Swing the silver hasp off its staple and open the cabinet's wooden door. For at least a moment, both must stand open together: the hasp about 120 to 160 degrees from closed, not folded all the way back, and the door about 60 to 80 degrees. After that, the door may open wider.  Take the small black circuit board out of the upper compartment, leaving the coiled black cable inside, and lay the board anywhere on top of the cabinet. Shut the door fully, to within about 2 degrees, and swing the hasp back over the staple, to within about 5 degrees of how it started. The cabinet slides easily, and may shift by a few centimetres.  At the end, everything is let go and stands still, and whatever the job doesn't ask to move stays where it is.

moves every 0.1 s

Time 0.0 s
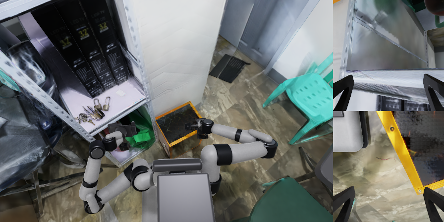C562 R552788364501600502500498600089e606702312 L440726357500563578400504497089e409740261

R486502496500497499500
R472506489500494497500
R462506485499492497500
R472502490500494499500
R474501492501495499500e485500521
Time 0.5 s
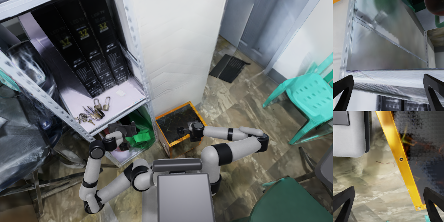C562 R540790360505600502491498600089e601706321 L440726357500563578400504497089e409740261

R472504490501494497500e479501527
R462504490501492497500
R474501495502494498500
R476503493501494498500
R473505491501494497500
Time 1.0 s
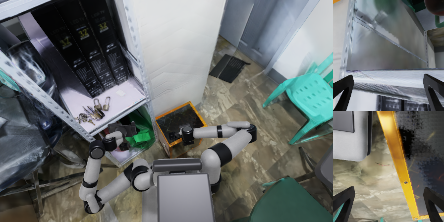C562 R527792356510599504482498598089e591708332 L440726357500563578400504497089e409740261

R462505488500492497500
R473503491500494498500e474504521
R476503491500495498500
R473504491501494497500
R463505487501492497500
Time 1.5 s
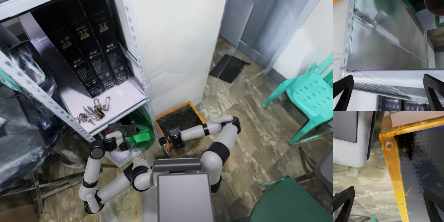C562 R512793351514599506472498596089e575712343 L440726357500563578400504497089e409740261

R474504489500494498500
R476504489500495498500
R474506488500494497500
R465503490501492497500
R474502492501494498500
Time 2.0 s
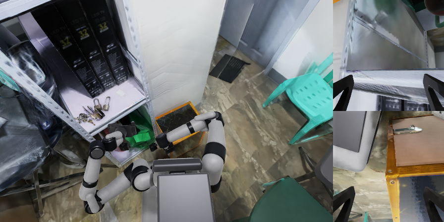C562 R498795346518598508462500593089e556712349 L440726357500563578400504497089e409740261

R480502495501496499500
R483503495501496499500
R484503495501496498500
R486502493500496498500
R490502496501497499500
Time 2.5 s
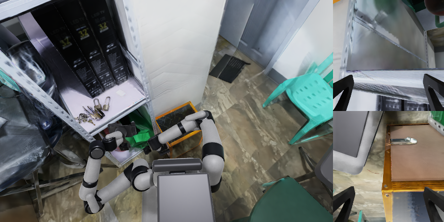C562 R489796343520598510457499590089e545711350 L440726357500563578400504497089e409740261

R493503496
R495503496500498499500
R495502497e489493499
R496502497
R494502499501498500500
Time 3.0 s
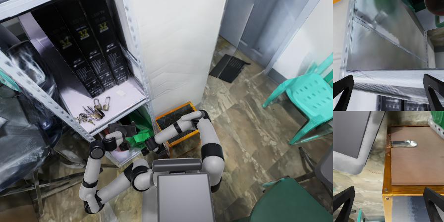C562 R487796342521597510456500590089e540710350 L440726357500563578400504497089e409740261

R495503498
R497503497
R499502498e493491499
R500502499e494490499
hold
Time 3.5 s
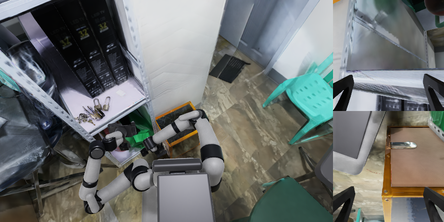C562 R486796342522597511455500589089e537707350 L440726357500563578400504497089e409740261

hold
R500502499
R501502498
R500502499
hold
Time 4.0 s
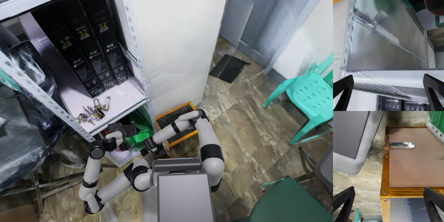C562 R485796342521597512454499589089e538708350 L440726357500563578400504497089e409740261

hold
hold
R512505492498503503500
R524509484497507507500
R527510484496509506500
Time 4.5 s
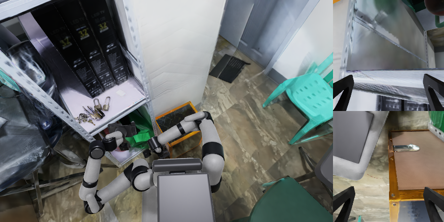C562 R490799338515598508458499591089e546714350 L440726357500563578400504497089e409740261

R522514490496508505500e531514496
R517516494497506505500e523500496
R514520501499504503500
R510522506
R503514505e496493500
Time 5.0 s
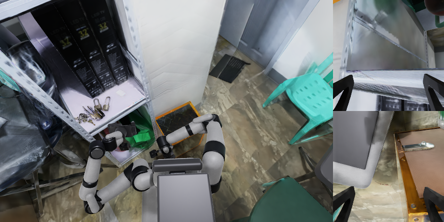C562 R497807337510599505466499594089e556718349 L440726357500563578400504497089e409740261

R501512502e493491501
R501511506
R502512508
R501508503
R504504503
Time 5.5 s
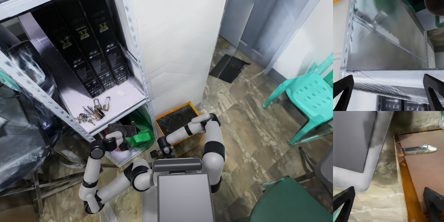C562 R497813338509599504465499594089e553717349 L440726357500563578400504497089e409740261

R508502504e500489500
R508501503e500488500
R507499506
R508500506
R511500507
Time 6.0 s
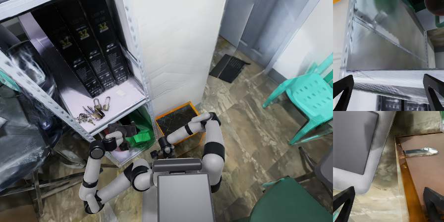C562 R497813337507600503464500593089e553714349 L440726357500563578400504497089e409740261

R513500507
R514500508501501497500
R514501508501501497500
R514501508501501496500
R514501508502501496500
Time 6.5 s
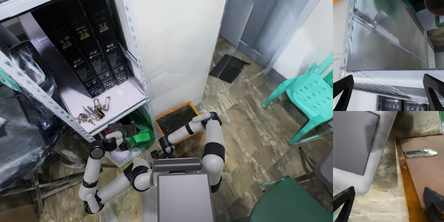C562 R497813337506600502464500593089e554713349 L440726357500563578400504497089e409740261

R514501508502501496500
R514501508502502496500
R514501508502502496500
R513501508502501496500
R513501509502501496500
R518500509503503492500
R523499511504505487500
R526499513505506485500
R526499514506505485500
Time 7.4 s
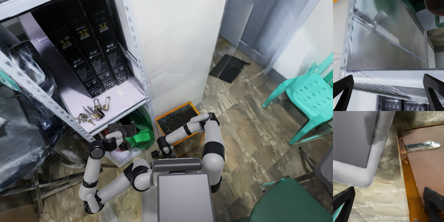C562 R501812337516599504467502594089e551715349 L440726357500563578400504497089e409740261

R527499515506504486500e491498501
R527499515506504488500e491490501
R528498516505502491500
R528499516504500494500
R528499515503499495500
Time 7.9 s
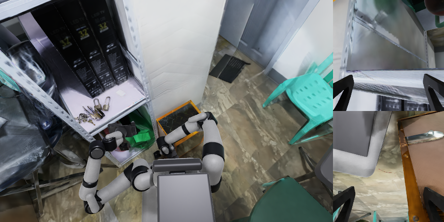C562 R506812338525597506468502595088e549713349 L440726357500563578400504497089e409740261

R529499514503499495500e503476498
R530499514503500495500e503476498
R531498514502500495500
R530498512502500495500
R533499514503500494500e510487497
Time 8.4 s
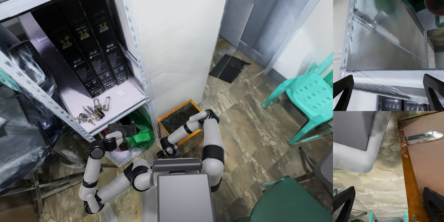C562 R512812339524597507464502593088e549706349 L440726357500563578400504497089e409740261

R533498512502500495500
R530499513502501494500
R526499512502501495500
R524499512503501496500
R525499512503501495500
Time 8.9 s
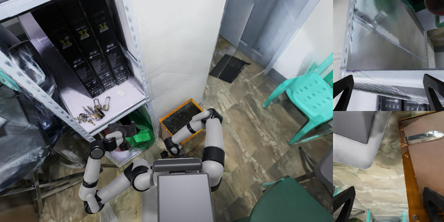C562 R517812339524597508462502592088e552702348 L440726357500563578400504497089e409740261

R526499512502501495500
R525499512502501495500
R522499511502502495500e511499498
R520499511503502495500e510502499
R520499511503503495500
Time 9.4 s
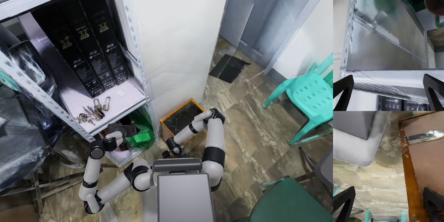C562 R519812339524597508460502592088e554701347 L440726357500563578400504497089e409740261

R520499511502503495500
R500500500500500500500
R500500500
R502500501
R502499503
R502499503
R502499503
R502499503
R501499502
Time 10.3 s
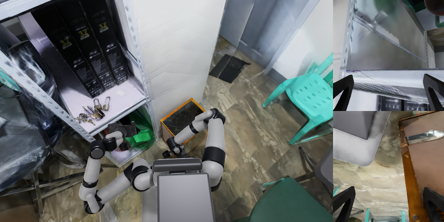C562 R520812340524597508460502592088e555702347 L440726357500563578400504497089e409740261

R501500502
R502500502
R502499502
R501500501
hold
R493501499
R484501498
R478511506501502497493
R474521510502503496493
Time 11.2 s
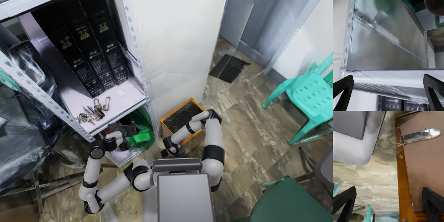C562 R516814343529595510464501593083e550707348 L440726357500563578400504497089e409740261

R477520506501502497500
R478520503500501497500
R477523508500502496500
R477524509500503495500
R475524507500502495492
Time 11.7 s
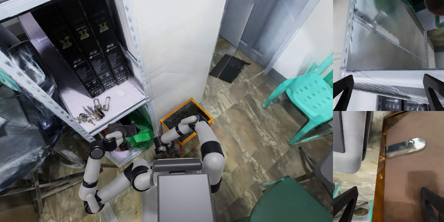C562 R508825351539591512470500595079e536720348 L440726357500563578400504497089e409740261

R475526508501502495492
R475524508501502496500
R477526506500502497500e465520486
R479529507500502497500
R480523504
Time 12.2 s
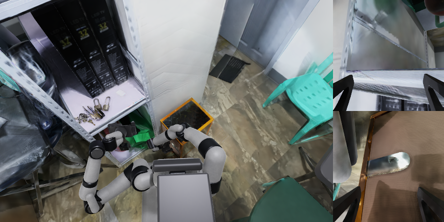C562 R502838359549586514475499597073e521731342 L440726357500563578400504497089e409740261

R485522499498499501500
R492524500
R495524501498500501500e501524491
R495514497e506518496
R499512493
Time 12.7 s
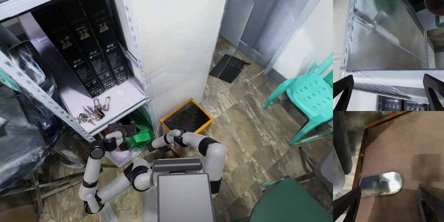C562 R499846361549586515474498597073e519739338 L440726357500563578400504497089e409740261

R502512495
R501512500
R498511497
R497509496e506510498
R495508496e507510498
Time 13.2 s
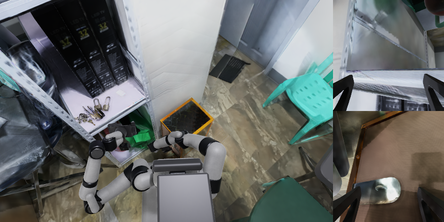C562 R502850363549586515474498597073e520743337 L440726357500563578400504497089e409740261

R499508495
R500508494
R498506498
R497505498
R497503498
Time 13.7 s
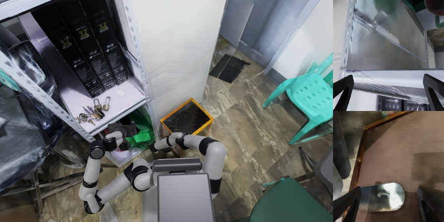C562 R503853363549586513475499597073e521746336 L440726357500563578400504497089e409740261

R497502498e503503500
R497502498e504503500
R498502497
R499501497
R497501497
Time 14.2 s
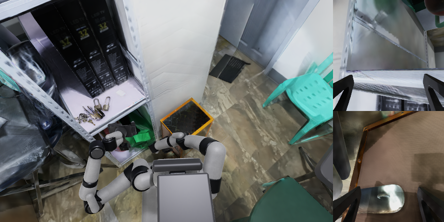C562 R502853363549586513475500597073e522746336 L440726357500563578400504497089e409740261

R497501498
R498500499
hold
R501500501
R502500502
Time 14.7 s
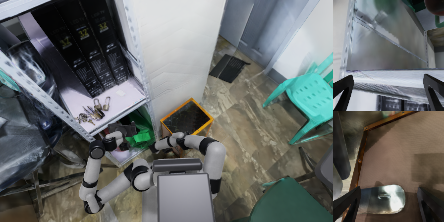C562 R503854362549586513475500597073e522746336 L440726357500563578400504497089e409740261

R502500502
R503500503
R504500505
R504500505
R505499505
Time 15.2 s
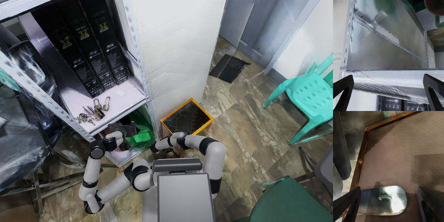C562 R503854362548587512474501597073e523746336 L440726357500563578400504497089e409740261

R500500500
R500500500500500500500
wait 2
R503498497
R506497493502500500500
R508497492
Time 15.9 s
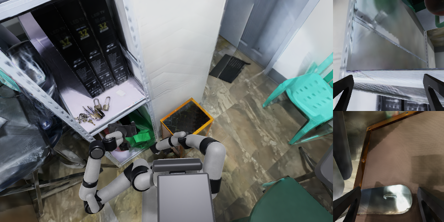C562 R504854360548587513474500597073e525746337 L440726357500563578400504497089e409740261

R508498492
R503499496
R501499495
R497499493
R494499492
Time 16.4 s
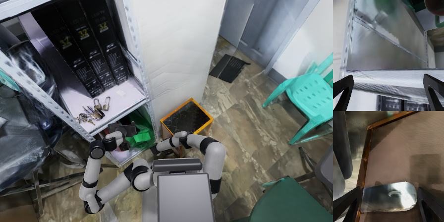C562 R505853359548587515473498596073e526747337 L440726357500563578400504497089e409740261

R491500488
R491501486
R490501484
R490501483
R492501493
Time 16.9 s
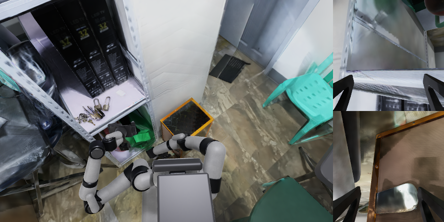C562 R499853351548587513474499597073e523749335 L440726357500563578400504497089e409740261

R494500505
R503499511
R510500512
R514500502
R515500491
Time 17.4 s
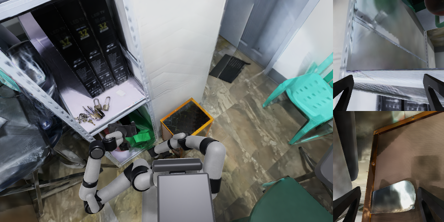C562 R502853354548586514474499597073e525749335 L440726357500563578400504497089e409740261

R508500481500498501500
R504500479499496502500
R501499478499494503500
R500498478499493504500
R503498477499492504500
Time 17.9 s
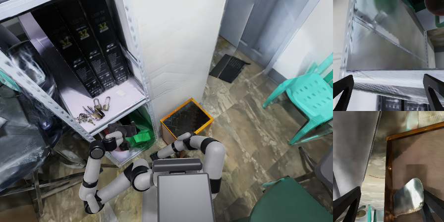C562 R503853341542590516464500593073e533751336 L440726357500563578400504497089e409740261

R507498477499492504500
R513498479498491504500
R518498480498491504500
R522498484499491504500
R520499487499492505500
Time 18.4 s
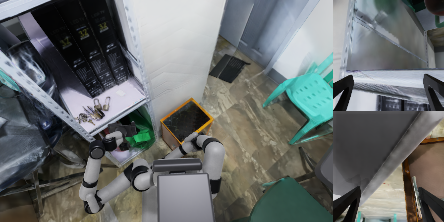C562 R509852330532593517451501587073e544751337 L440726357500563578400504497089e409740261

R514499494499495503500
R512499498500496502500
R511499498500495503500
R508498497499495504500
R511499499500496502500
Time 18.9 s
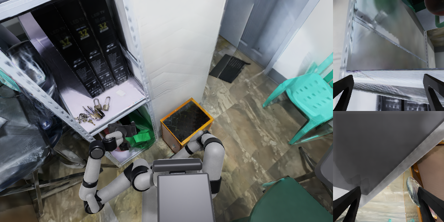C562 R516852327527595517445501583073e551748338 L440726357500563578400504497089e409740261

R507499502500497502500
R505499500500497502500
R505499501
R505499501500498502500
R504499501500497502500
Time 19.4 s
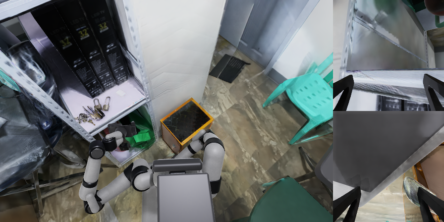C562 R519852327525595517442501581073e554746339 L440726357500563578400504497089e409740261

R505499502500497501500
hold
hold
hold
hold
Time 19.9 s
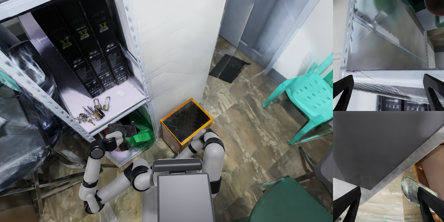C562 R520851327525595517440501580073e554744340 L440726357500563578400504497089e409740261

R493487511
R489475521
R487479531503500497495
R482489535505501495495
R483495527504501495490
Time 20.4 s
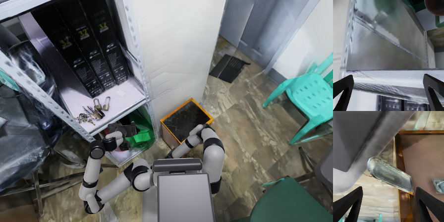C562 R515845339527594522439499580067e548738344 L440726357500563578400504497089e409740261

R485497526504501494490
R486498531505501492490
R484497532505500493490
R485500528504500494490
R488504526504500495490
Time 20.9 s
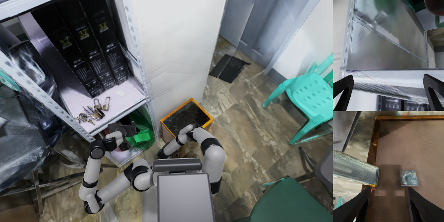C562 R508844354538588529440500580046e536736344 L440726357500563578400504497089e409740261

R490505518503500497492
R493509508
R498513505
R501512506500501499500
R501507503e504510496
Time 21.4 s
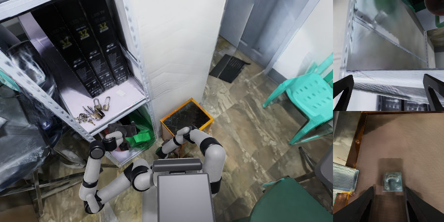C562 R507848361540586532440498580040e532739342 L440726357500563578400504497089e409740261

R498506500e506510497
R500507498
R505508499
R504507502
R502506501
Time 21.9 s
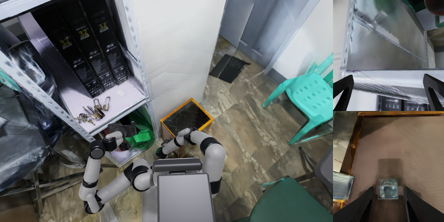C562 R506851361539586531440498580040e533742341 L440726357500563578400504497089e409740261

R502506500
R502506500
R501505500e507508497
R500503499499500499495e507507498
R502502496498501499495
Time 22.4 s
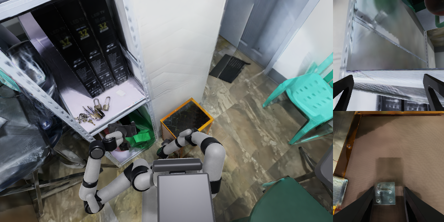C562 R507853363540586532439499579036e534744340 L440726357500563578400504497089e409740261

R501501496499501500490
R501500498500501500490
R501500499500501500490
R499500499500501500490
R499500499500501500490
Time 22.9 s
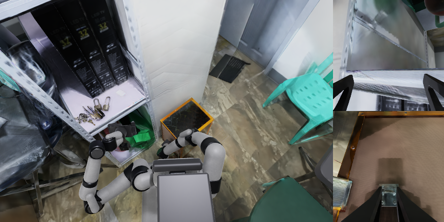C562 R507853361540586531440500580017e534744340 L440726357500563578400504497089e409740261

R500500500500500500491
R500499500500500500492
R500499501500500500495
R499500500500500500495
R499500500500500500505
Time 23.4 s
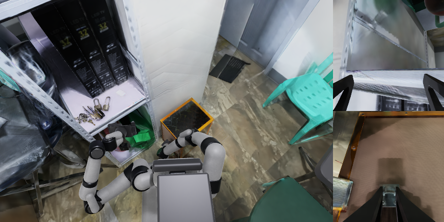C562 R507853361540586530440500580016e534745340 L440726357500563578400504497089e409740261

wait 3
R497500498500502500500
R494500497500503500500
R491500495500506500500
R487500494500507500500
R481500493500508500500
R477500493500508500500
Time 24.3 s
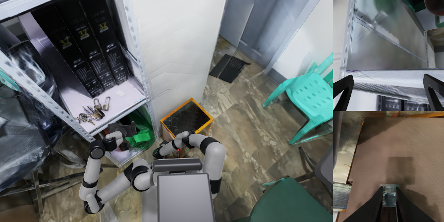C562 R503853359545586525450500587016e529747337 L440726357500563578400504497089e409740261

R474500493500508501500
R472500494500508502500e482511487
R471500496500506502500e483510488
R472500498501504503500
R474500499501502503500
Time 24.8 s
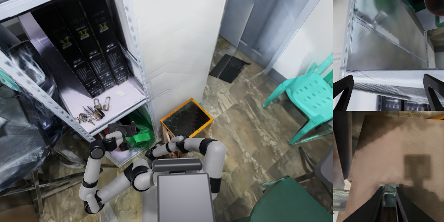C562 R495853356550585517466501594017e521751332 L440726357500563578400504497089e409740261

R478500501501501503500
R483500502501498503520
R488500503501496502520
R495499502501498501513
R498500501
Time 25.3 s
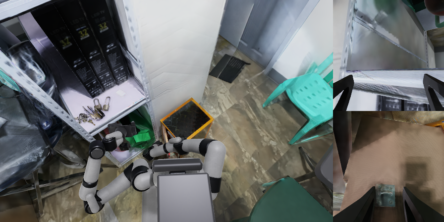C562 R490853356548586517467500594035e518751330 L440726357500563578400504497089e409740261

hold
R498501501
hold
R492484500
R486467499500499501500
R488450500498497504495
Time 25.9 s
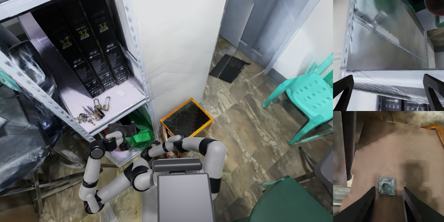C562 R485845354544588517463500593034e520746334 L440726357500563578400504497089e409740261

R497444504497495507495
R507442508498494507490
R514444511499495506490
R511443508498495507490
R507442507497494508490
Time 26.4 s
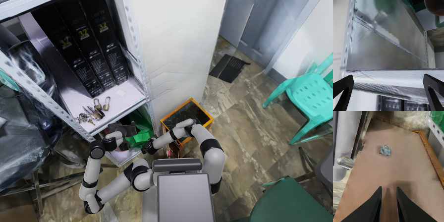C562 R483816354527595515452500588016e535726347 L440726357500563578400504497089e409740261

R514453506497493506491
R521464505496494505493
R530481505496494504495
R537494506497494503495
R538503508498494502500
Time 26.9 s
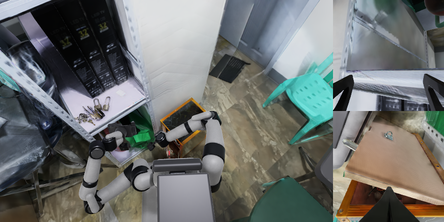C562 R494804356516598512440500580000e554711349 L440726357500563578400504497089e409740261

R537508507498494502500
R525515504499496502500
R514521502
R499521499500498500500
R491520495
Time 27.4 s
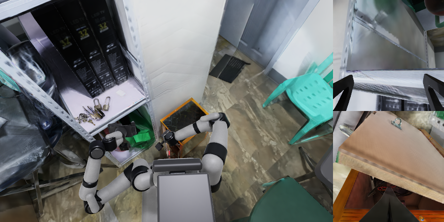C562 R503811359514598512437500577000e563711347 L440726357500563578400504497089e409740261

R480510494501496500500
R475504493501495499500
R469501494501494498500
R467501495501494497500
R464500498502493497500
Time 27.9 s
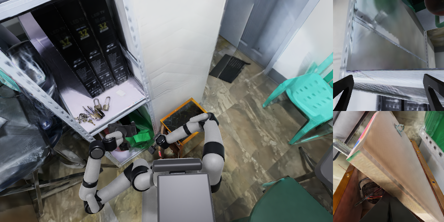C562 R488813356515598516429499570000e550716349 L440726357500563578400504497089e409740261

R466500501502493498500
R477500501501495499500e481505500
R482501501500496499500
R483502502499497498500
R485501505500498498500
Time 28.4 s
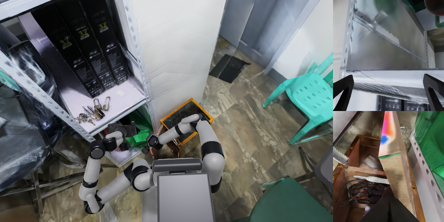C562 R478814358516597519424500565000e539717349 L440726357500563578400504497089e409740261

R485500502500497499500
R491500500
R493500501
R494500502500499499500
R493500503
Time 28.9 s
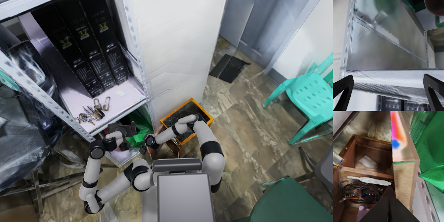C562 R473814359516597521422500562000e535717349 L440726357500563578400504497089e409740261

R494500502
R494500501500499499500
R494500501
R494500501500498500500
R497500500
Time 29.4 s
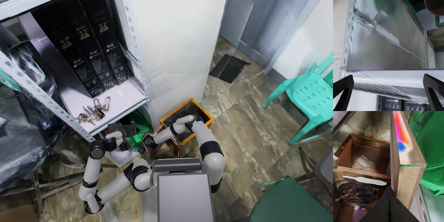C562 R471814360516596522421499561000e533717349 L440726357500563578400504497089e409740261

hold
hold
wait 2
R515501501503501496513
R530502503507501493513
R531502502507501494511
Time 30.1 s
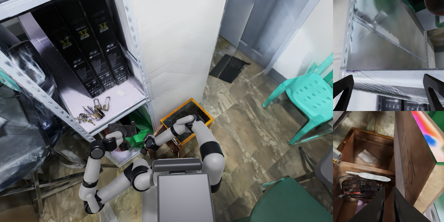C562 R476815360521594526420501560011e533717348 L440726357500563578400504497089e409740261

R529501505508501494521
R534503509511502492520
R524503506508501494511
R519503506509501494535
R521504510513501492534
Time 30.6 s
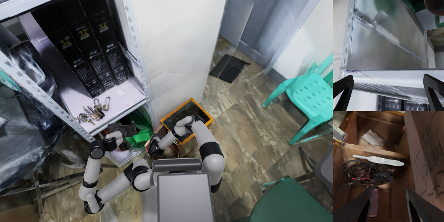C562 R490816363532586540422500562053e532716348 L440726357500563578400504497089e409740261

R527511512513501489540
R524512514512501491528
R519513515509501493517
R513514512506500495505
R511511512505501496500
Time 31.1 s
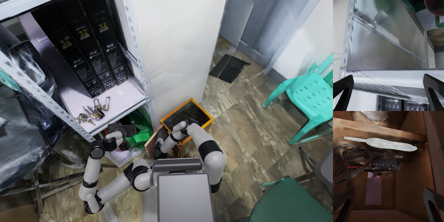C562 R500823371544572554422500563089e527722346 L440726357500563578400504497089e409740261

R507506504503501498500
R505505504
R506506506502500499500
R508506508503500498500
R506506506502500498500e506510499
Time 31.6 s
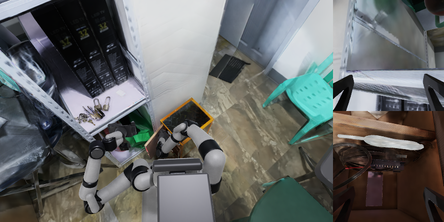C562 R503825375546569557423500563089e527726345 L440726357500563578400504497089e409740261

R503504504e507510499
R506506501500501499500
R509505503501501498500
R506504503
R506504502501500499500
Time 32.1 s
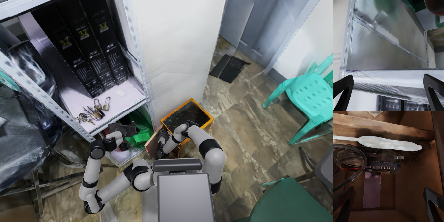C562 R503827376546567558422499563089e528728345 L440726357500563578400504497089e409740261

R504503502
R505503500
R504501500
R504501500
R504501500
R503501500
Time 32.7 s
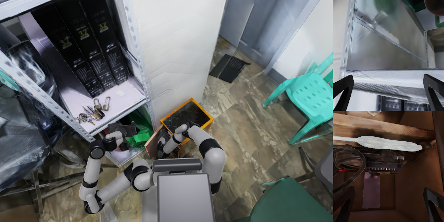C562 R504827377546567558422499563089e529729344 L440726357500563578400504497089e409740261

R503500500
hold
hold
hold
hold
R507506506501501499500
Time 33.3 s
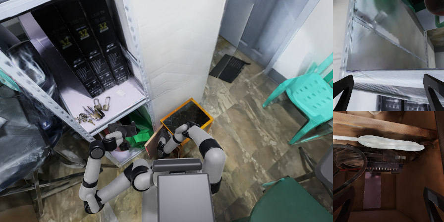C562 R505828377546567558422499563089e530730344 L440726357500563578400504497089e409740261

R514512512
R519515514
R514514513501501500500
R505508509e512512498
R502508505e513512498
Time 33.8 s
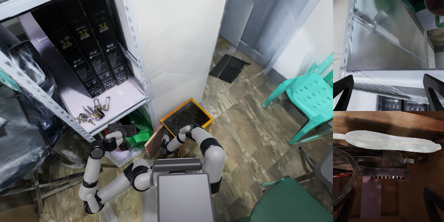C562 R511833384548564560423498564089e535735344 L440726357500563578400504497089e409740261

R506510503
R509510504
R504504505
R499503504
R499504504e511509497
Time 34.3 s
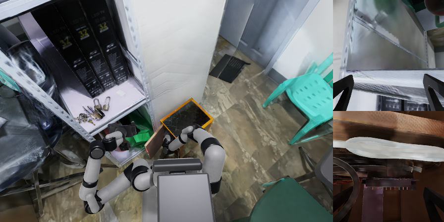C562 R513836386548565559423499564089e537738343 L440726357500563578400504497089e409740261

R500504505e513510497
R507506501
R506506500
R502504503
R500502503
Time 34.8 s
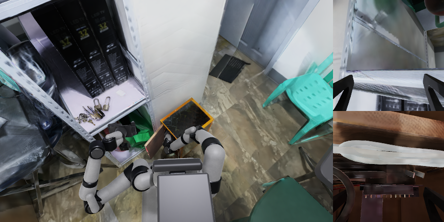C562 R515838387549565558424500565089e541741342 L440726357500563578400504497089e409740261

R498501502500500500495e506506498
R498501501500500500495e506505498
R501502498499501500492
R501502499499500501492
R500501500500500501492
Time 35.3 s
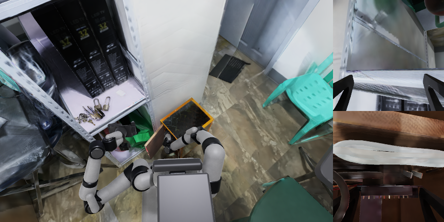C562 R515838387549565558424500565076e542742342 L440726357500563578400504497089e409740261

R499500501500499500492
R498499501500500500492
R499500500500500500492
R499500500500500500495
R499500500500500500495
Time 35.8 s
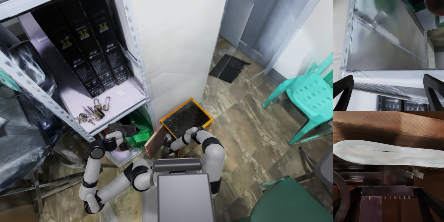C562 R515838388549565558424500565073e542742342 L440726357500563578400504497089e409740261

R500500500500500500506
hold
hold
hold
R496494495
R493488491
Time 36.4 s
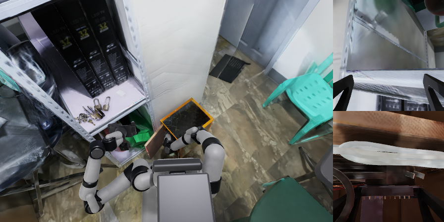C562 R515838385550566557424501565073e542742342 L440726357500563578400504497089e409740261

R487483485
R481478484
R476477480
R474477477500499502500e486488503
R473474476498497504500e490482505
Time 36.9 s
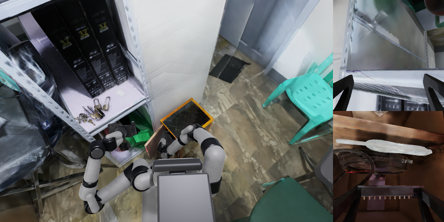C562 R505828374548567557423501564073e537735344 L440726357500563578400504497089e409740261

R474472475496496505500
R477469476495496505500
R479468477495496505500
R489460485497495504500
R499453492498495502500e501448507
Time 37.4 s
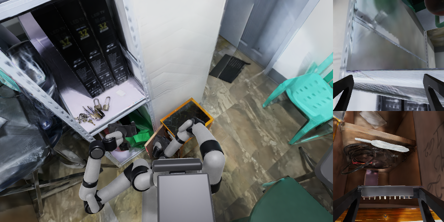C562 R494814361536575555416500555073e535724347 L440726357500563578400504497089e409740261

R511448501500495501500e509440504
R516446510502494501500
R525462516504497499500
R532477521505499497500
R524490515504499498500e511480496
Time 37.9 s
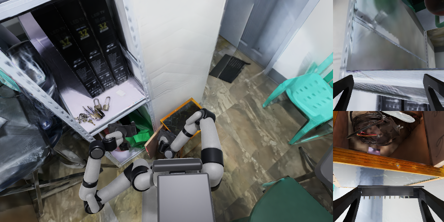C562 R504794365533574558413500549073e544701348 L440726357500563578400504497089e409740261

R522496514504499498500e507486496
R525498519505500498500
R526499519505500498500
R526500517505501498500
R519501515505500499500
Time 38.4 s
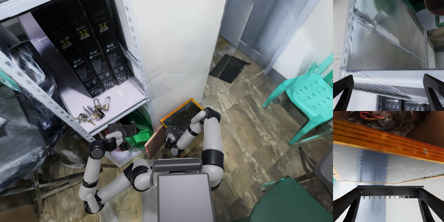C562 R515794372536569563413501549073e549697347 L440726357500563578400504497089e409740261

R516501514504500499500
R513501511503500499500
R509500508
R505504505
R502506504
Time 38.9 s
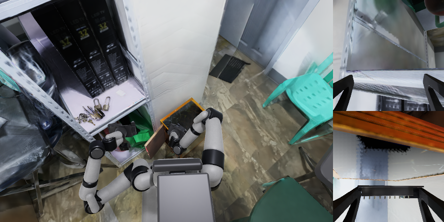C562 R520795376537566565413500549073e551698346 L440726357500563578400504497089e409740261

R501507502
R500506501
R500505502
R500505502e504510501
R499505502e505511501
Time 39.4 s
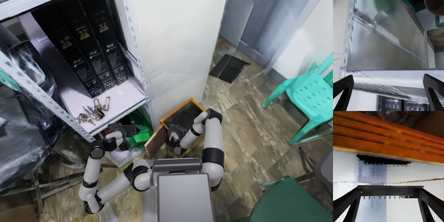C562 R519798377535566566412499548073e552701347 L440726357500563578400504497089e409740261

R502505500
R503502501
R502499501
R502499501
R502499501
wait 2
R501502501
R500504501
R500504501
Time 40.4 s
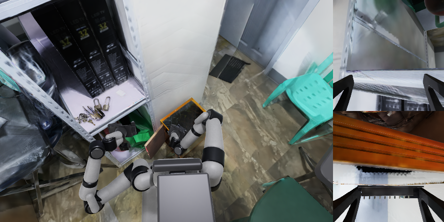C562 R520799377537566566413500549073e553703347 L440726357500563578400504497089e409740261

R499505499
R500506499
R500505499
R498505500
R498505501
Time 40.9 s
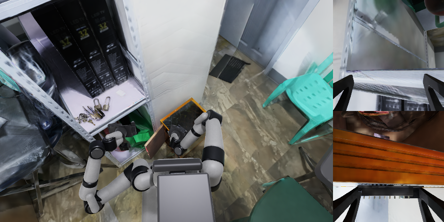C562 R521801377537566566413500549073e553705347 L440726357500563578400504497089e409740261

R499505500
R500500500
R500500500
hold
hold
R499501499500500500518
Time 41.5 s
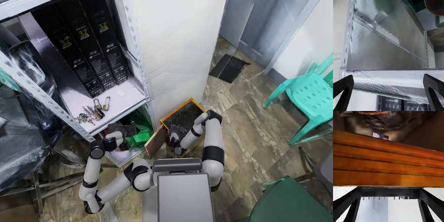C562 R521801378537565566413500549075e552705347 L440726357500563578400504497089e409740261

R499501499500500500518
R499500500500500500512
hold
hold
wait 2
R495489491
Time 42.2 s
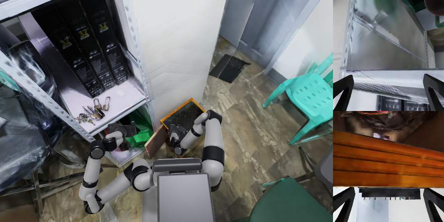C562 R521801377537566566413500549089e552704347 L440726357500563578400504497089e409740261

R489478482
R482474478500498501500
R480477480499498501500
R475487482496496501470
R468496485494493502470
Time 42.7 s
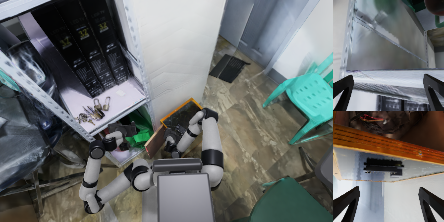C562 R510793367533569565411500545067e546698347 L440726357500563578400504497089e409740261

R468501486493492502483
R468503485492493503474
R465503484492492503475e491501501
R465503483492492503486e489501501
R478502489496494502500
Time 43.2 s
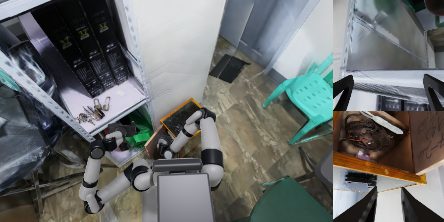C562 R495793360522578559406501534031e543699347 L440726357500563578400504497089e409740261

R477501492496494503477
R471504489493493502477
R464504488492492503488
R464506494492491503496
R464508498491491502500
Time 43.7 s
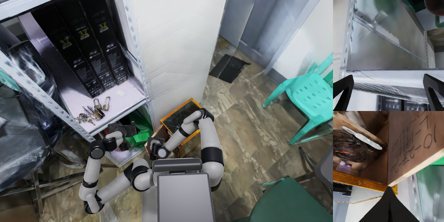C562 R479795356511585551402501520000e542703348 L440726357500563578400504497089e409740261

R466506502492492502500
R468508503492491501500
R466509505492490501500
R466509507492491501500
R466510506492491501500
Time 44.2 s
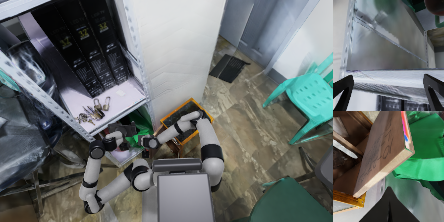C562 R462799359503592540400502504000e538709349 L440726357500563578400504497089e409740261

R468512506492491501500
R472510505493493501500
R482513502496496501500
R490516499498498501500
R494517498
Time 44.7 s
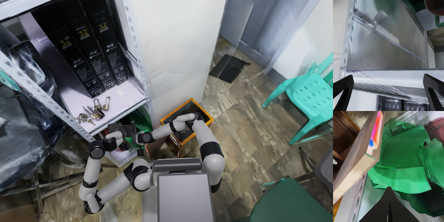C562 R453806361499595532400500496000e533714349 L440726357500563578400504497089e409740261

R497510498499498500500
R497507499
R498508500
R499509500
R500508498
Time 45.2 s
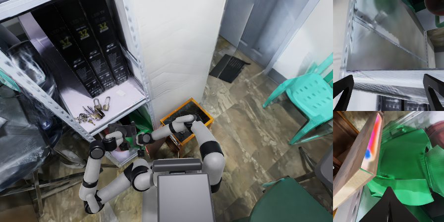C562 R452810360499595531400500495000e532717349 L440726357500563578400504497089e409740261

R499506499
R499506500
R499507501
R499507500
R499504499
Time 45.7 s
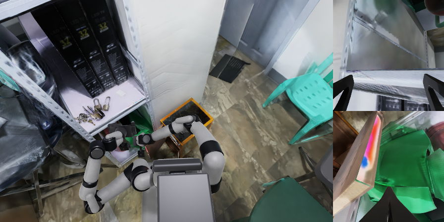C562 R452813360499595531400500495000e531719348 L440726357500563578400504497089e409740261

hold
hold
hold
hold
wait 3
R511500496501505500500
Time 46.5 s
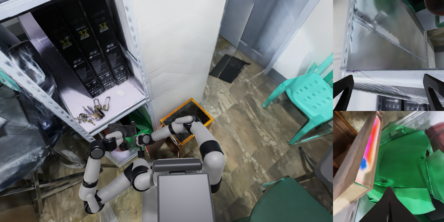C562 R452813360498595531400500495000e532720348 L440726357500563578400504497089e409740261

R521501491501510500500
R529501487501513499500
R535501491502516498500
R539501490502517498500
R540501490502518499500
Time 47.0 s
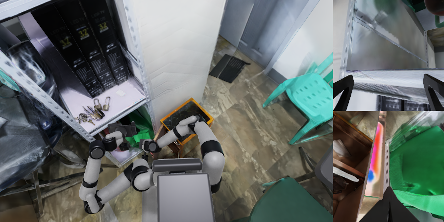C562 R466814353505594533402499518000e538720349 L440726357500563578400504497089e409740261

R527501495501512499500
R528501497501512498500
R534500497502517498500
R527500497501512498500
R528501500501513498500
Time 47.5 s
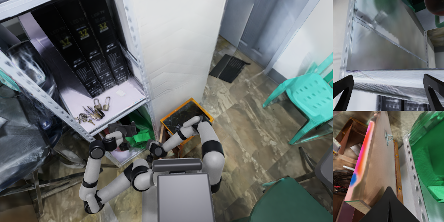C562 R479814352514593534408499539000e543721349 L440726357500563578400504497089e409740261

R534500502502517499500
R540501503501519498500
R542502505501520497500
R538501508501520497500
R534502507500518498500
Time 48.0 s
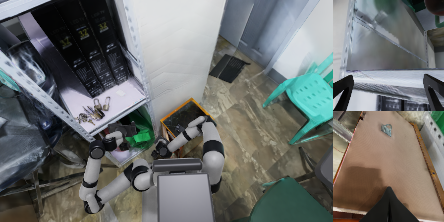C562 R496814356525591533424498564000e549722348 L440726357500563578400504497089e409740261

R522501504499512499500
R518500504499510499500
R516499505500510499500
R514499504500509499500
R514500503499507499500
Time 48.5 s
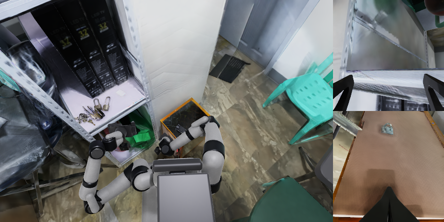C562 R503815359530591530433498574000e553722348 L440726357500563578400504497089e409740261

R512500504499505499500
R511500504499505499500
R507499501499504499500
R506499501499503499500
R507499501499503499500
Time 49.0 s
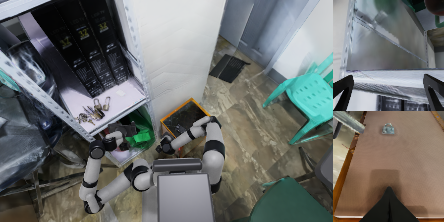C562 R506815361532590528436499577000e555722348 L440726357500563578400504497089e409740261

R509499502499504499500
R509499502499504500500
R508500502499503500500
R505500501
R504499501
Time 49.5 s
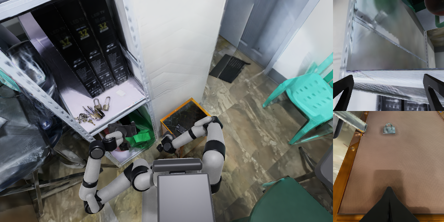C562 R508815362533591527438499579000e557722348 L440726357500563578400504497089e409740261

R504499500
R503500500
R504500500
R504500500
R503500500
R503500500
R502500500
R494504489
R484507478
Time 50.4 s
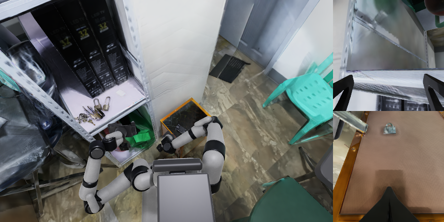C562 R508815360534590526440499580000e557723347 L440726357500563578400504497089e409740261

R494515472
R502519471
R512520476499500502500
R514521478
R514521479500499503500
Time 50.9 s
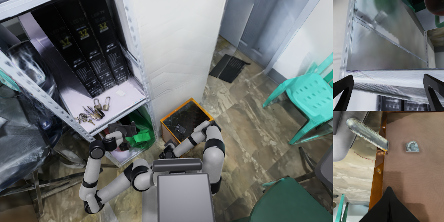C562 R513825348533591524440500580000e557732345 L440726357500563578400504497089e409740261

R515522476
R508513485
R507514486500500502500
R510519484
R515523480500500502500
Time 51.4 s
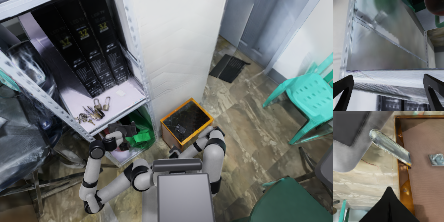C562 R520835339531592523440500580000e563740340 L440726357500563578400504497089e409740261

R513526483
R507525491
R502523494
R497513497
R495510501e505510492
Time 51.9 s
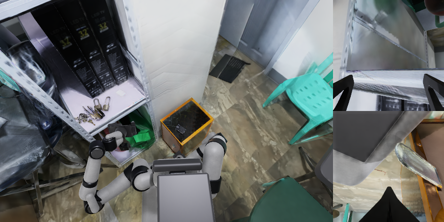C562 R525845335532592523440500580000e567748334 L440726357500563578400504497089e409740261

R494510503e505510491
R498512499
R498510497
R495507501
R494505502
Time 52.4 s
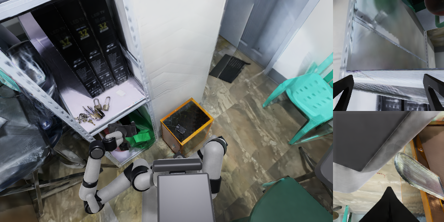C562 R526850335532592523440501580000e569752331 L440726357500563578400504497089e409740261

R494505502
R494505502
R494505503
R494504502
R494502502e504504495
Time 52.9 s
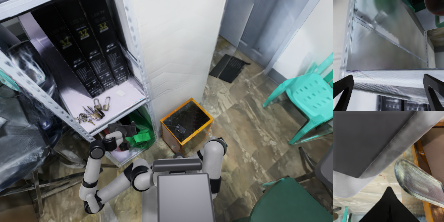C562 R526853335532592523440500580000e568753330 L440726357500563578400504497089e409740261

R494500502e504503496
R497500499
R496500498
R495499499
R496499500
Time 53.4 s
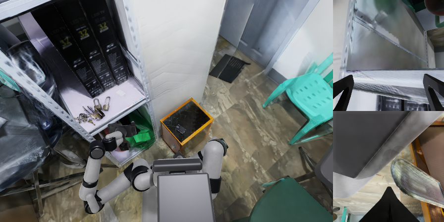C562 R526853336531592524440500580000e569754329 L440726357500563578400504497089e409740261

R497500500
R498500499
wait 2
R492499499
R484499497
R476499500
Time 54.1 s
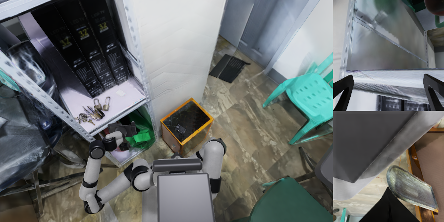C562 R521853335531592523440500580000e566755330 L440726357500563578400504497089e409740261

R477500501
R474500505
R471500508501500499500
R471500515502501498500
R473500520502501498500e476506501
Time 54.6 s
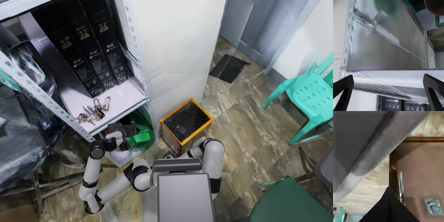C562 R508853339532591524439500580000e554757331 L440726357500563578400504497089e409740261

R477500524502501498500e481505500
R480500527503500498500
R486501530503500498500
R489500532502500498500
R496500531502500498500
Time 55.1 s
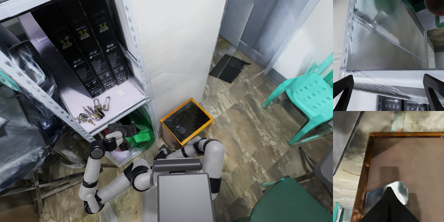C562 R500853352536589527440500580000e546758332 L440726357500563578400504497089e409740261

R500500526
R502500519501500499500
R503499518
R505500516502500499500
R505499513
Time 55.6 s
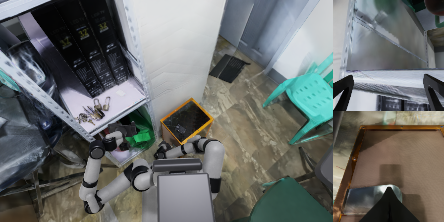C562 R501854360538588528440501580000e545757333 L440726357500563578400504497089e409740261

R506499511
R505500510
R506499510
R505500506
R504500506
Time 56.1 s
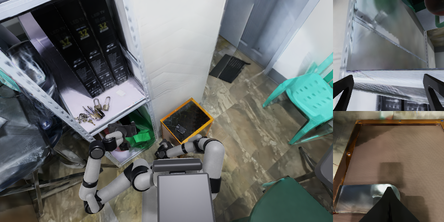C562 R502853362538588528439500580000e546756334 L440726357500563578400504497089e409740261

R503500507
R505500508
R506500508
R505500506
R503499504
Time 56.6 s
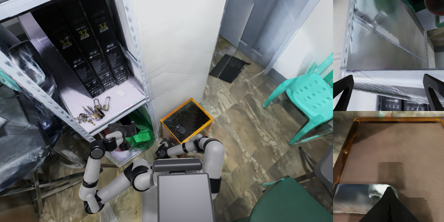C562 R503854364538588528439500580000e547756334 L440726357500563578400504497089e409740261

R502499504
R502499504
R502500503
R502499503
R502499503
R502499503
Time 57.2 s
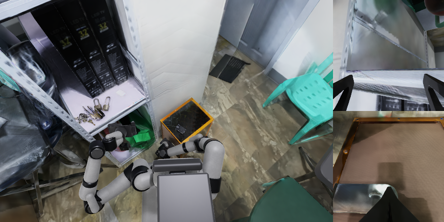C562 R503854364537588528439500579000e547756335 L440726357500563578400504497089e409740261

R501500503
R501500502
R501500502
R501500502
hold
R501500501
hold
R495488494
R490477486500501500500
R491460485498503503500
R493452485496503506500
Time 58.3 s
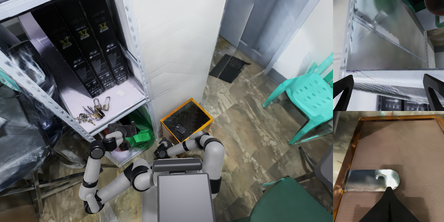C562 R501842361535590527441498581000e550750338 L440726357500563578400504497089e409740261

R499445488495505506500
R507444489495507505500
R507443488495506506500
R504443489495506507500
R505443489494506507500e518455509
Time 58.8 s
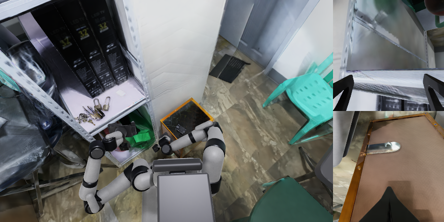C562 R502816357527594519448497586000e559733345 L440726357500563578400504497089e409740261

R506444488494506506500e518454506
R510448495498507506514
R516456496497508506505
R528475500496509505508
R533487504498510504500
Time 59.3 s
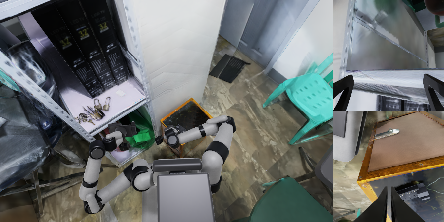C562 R510791358518598512463495593007e574715343 L440726357500563578400504497089e409740261

R530495504498508502505e529490485
R527499503498506503511e526492484
R528500507500507503510
R533501510500509503506
R522505501498505502500
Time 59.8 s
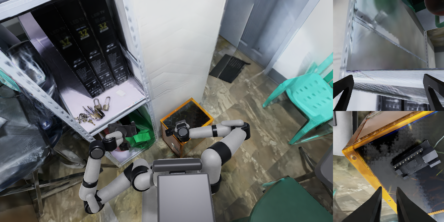C562 R526790366516598512477492597018e589712334 L440726357500563578400504497089e409740261

R520504501498505503510
R523502504499506504510
R532503508500508504506
R522505501498505502500
R519505500498505503510
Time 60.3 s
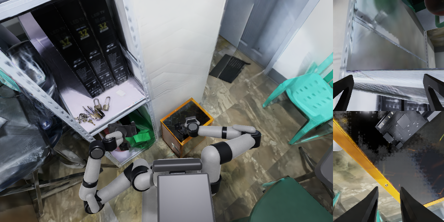C562 R539790372513598512489489599030e598712325 L440726357500563578400504497089e409740261

R521503504499506504510
R532504508500508503506e514493481
R521506500498505502500e508492488
R520504504499506503510
R523502509500507504510
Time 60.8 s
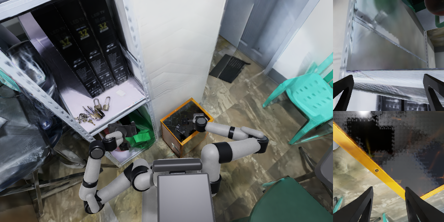C562 R551789379509599514502486599043e604710319 L440726357500563578400504497089e409740261

R530504508500508503506
R521507500498505502500
R519507502498505503510e503492493
R523505507499506504510e503491493
R529502512501507503506
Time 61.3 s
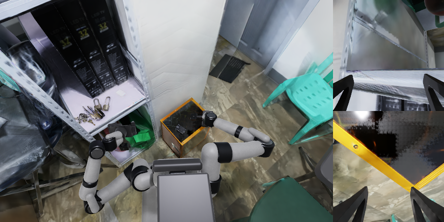C562 R566790384507599513515486598055e607708314 L440726357500563578400504497089e409740261

R519501508501504502500
R515510503498503503505
R516515504497502503500
R519513508499503502500
R508509504
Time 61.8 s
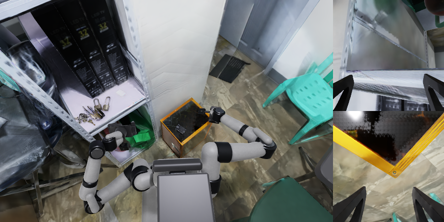C562 R577792391506599515522484596059e608708312 L440726357500563578400504497089e409740261

R504510501
R503511501
R503511502
R501510500
R498509500
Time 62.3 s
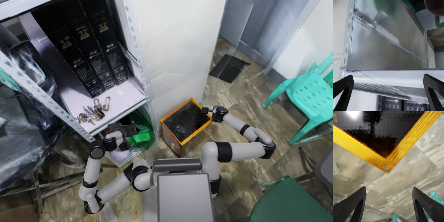C562 R583794394506599515523484596059e608709313 L440726357500563578400504497089e409740261

R497508499
R497508498498499502500
R497508498498499502500
R497508498
R496508498498498501500
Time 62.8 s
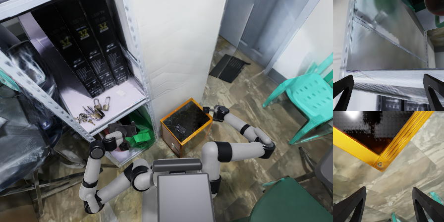C562 R585796396506599515523484596059e608710313 L440726357500563578400504497089e409740261

R494507497498498501500
R493506495498499502500
R493505494497499502500
R493505495498498501500
R493504495498498501500
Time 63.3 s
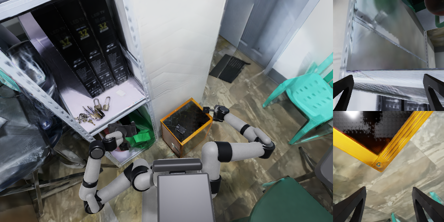C562 R585796396506599515523484596059e608710313 L440726357500563578400504497089e409740261

R493504495498499502500
R495504496
R496503497
R496501498
R497500499
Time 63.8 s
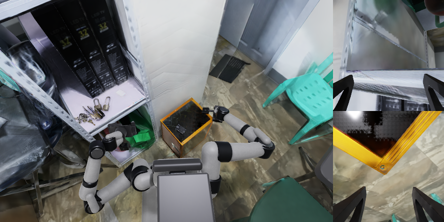C562 R584797395505599514523485596059e608711313 L440726357500563578400504497089e409740261

hold
hold
hold
R497513500
R493526500
R495531501
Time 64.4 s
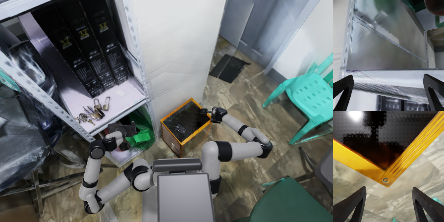C562 R581803395503599513522486597059e607714315 L440726357500563578400504497089e409740261

R500528500
R502521501
R500517500
R496510498
R495505496
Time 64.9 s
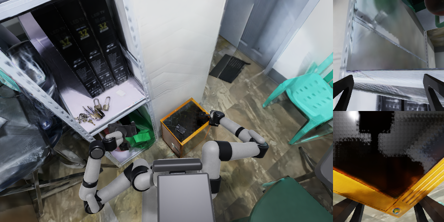C562 R580811394504599513523487596059e606720316 L440726357500563578400504497089e409740261

R495500495
R492498494500501500500
R490499491498501502500
R487500490498501503500
R485500489498500503500
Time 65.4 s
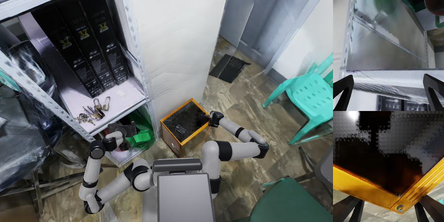C562 R579810392505599514525486596061e606719316 L440726357500563578400504497089e409740261

R483501488497500504500
R480502486497500505500
R477503485496500505500
R476504486496499505500
R474505485496499506500
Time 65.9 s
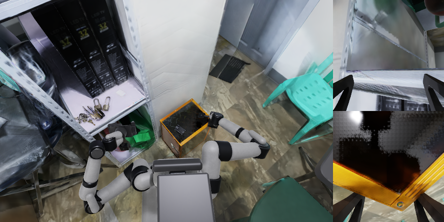C562 R578809389504599512529487595061e607719315 L440726357500563578400504497089e409740261

R472505484497499506500
R472505484497499505500
R473506486497498505500
R474506488497498505500
R474507487497498505500
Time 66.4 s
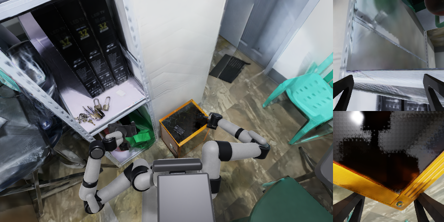C562 R576809388504599512531487594061e607719315 L440726357500563578400504497089e409740261

R473507486497498505500
R472507485497497506500
R471507485496497506500
R472507486496497506500
R474507487496497506500
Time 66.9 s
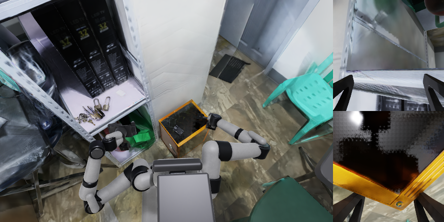C562 R575809387505599513533486594061e607719314 L440726357500563578400504497089e409740261

R474507487496497506500
R474507487496497506500
R475507487496497506500
R475507488496497506500
R475507488496497506500
R475507488496497506500
R472507486496497506500
R469507484496497506500
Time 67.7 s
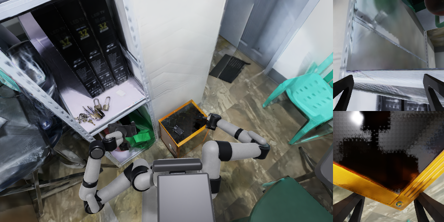C562 R575809386505599512533487593061e607719315 L440726357500563578400504497089e409740261

R467507483496498506500
R466508483497498506500
R468508484496497506500
R467508484496497506500
R467508483496497506500
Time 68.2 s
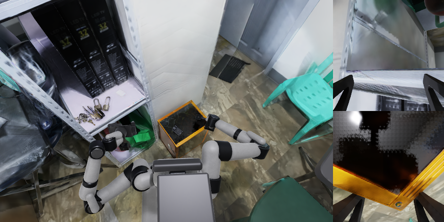C562 R573809385506599513535486592061e607720315 L440726357500563578400504497089e409740261

R466508483496496507500
R466508483495497507500
R466508483495497507500
R466508482496497507500
R467508483496496507500
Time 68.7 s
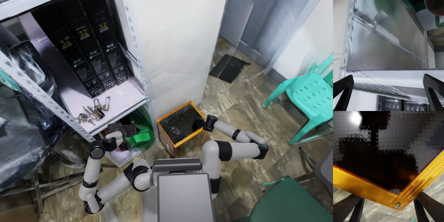C562 R570808383506599514536485592061e607721315 L440726357500563578400504497089e409740261

R469508484495496507500
R472508485495496507500
R473508485495496507500
R472508485495496507500
R472508485495496507500
R472508485495496507500
R472508485495496507500
R472508485495496507500
R481508488496496505500
R490508491497496504500
R497508493498496503500
R505508495498498501500
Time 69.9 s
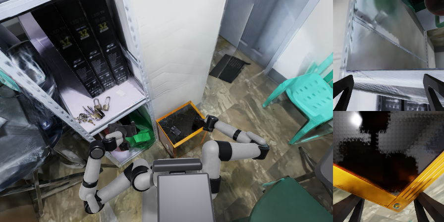C562 R570809383504599514533485593061e607720314 L440726357500563578400504497089e409740261

R510497495498499499505
R513486495499500499506
R513470496500500499515
R513458500501500499513
R512453502501500498519
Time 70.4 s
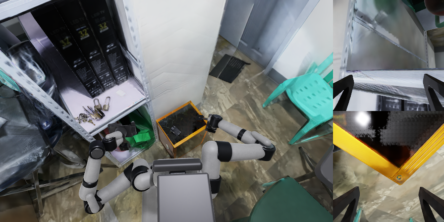C562 R573799380503599511532489594080e609711311 L440726357500563578400504497089e409740261

R513453502501500498513
R509472501501501499507
R507489502
R503499500
R502501500
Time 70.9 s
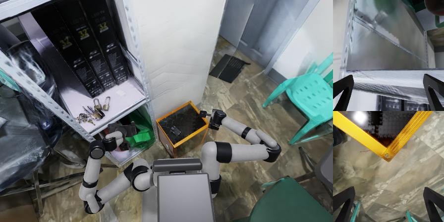C562 R576788381504599512533487594089e610703308 L440726357500563578400504497089e409740261

R502501500
R502501500
hold
hold
hold
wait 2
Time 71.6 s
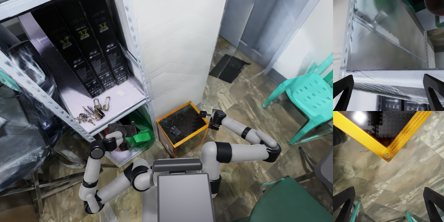C562 R576788381504599513533486594089e610703308 L440726357500563578400504497089e409740261

hold
hold
hold
hold
hold
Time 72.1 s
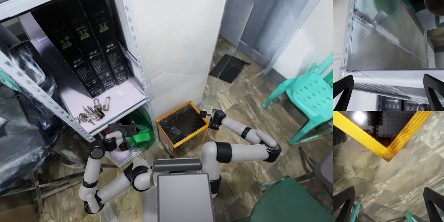C562 R576788381504599513533486594089e610703308 L440726357500563578400504497089e409740261

hold
hold
hold
hold
hold
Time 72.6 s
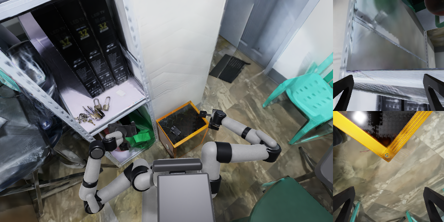C562 R576788381504599513533486594089e610703308 L440726357500563578400504497089e409740261

done
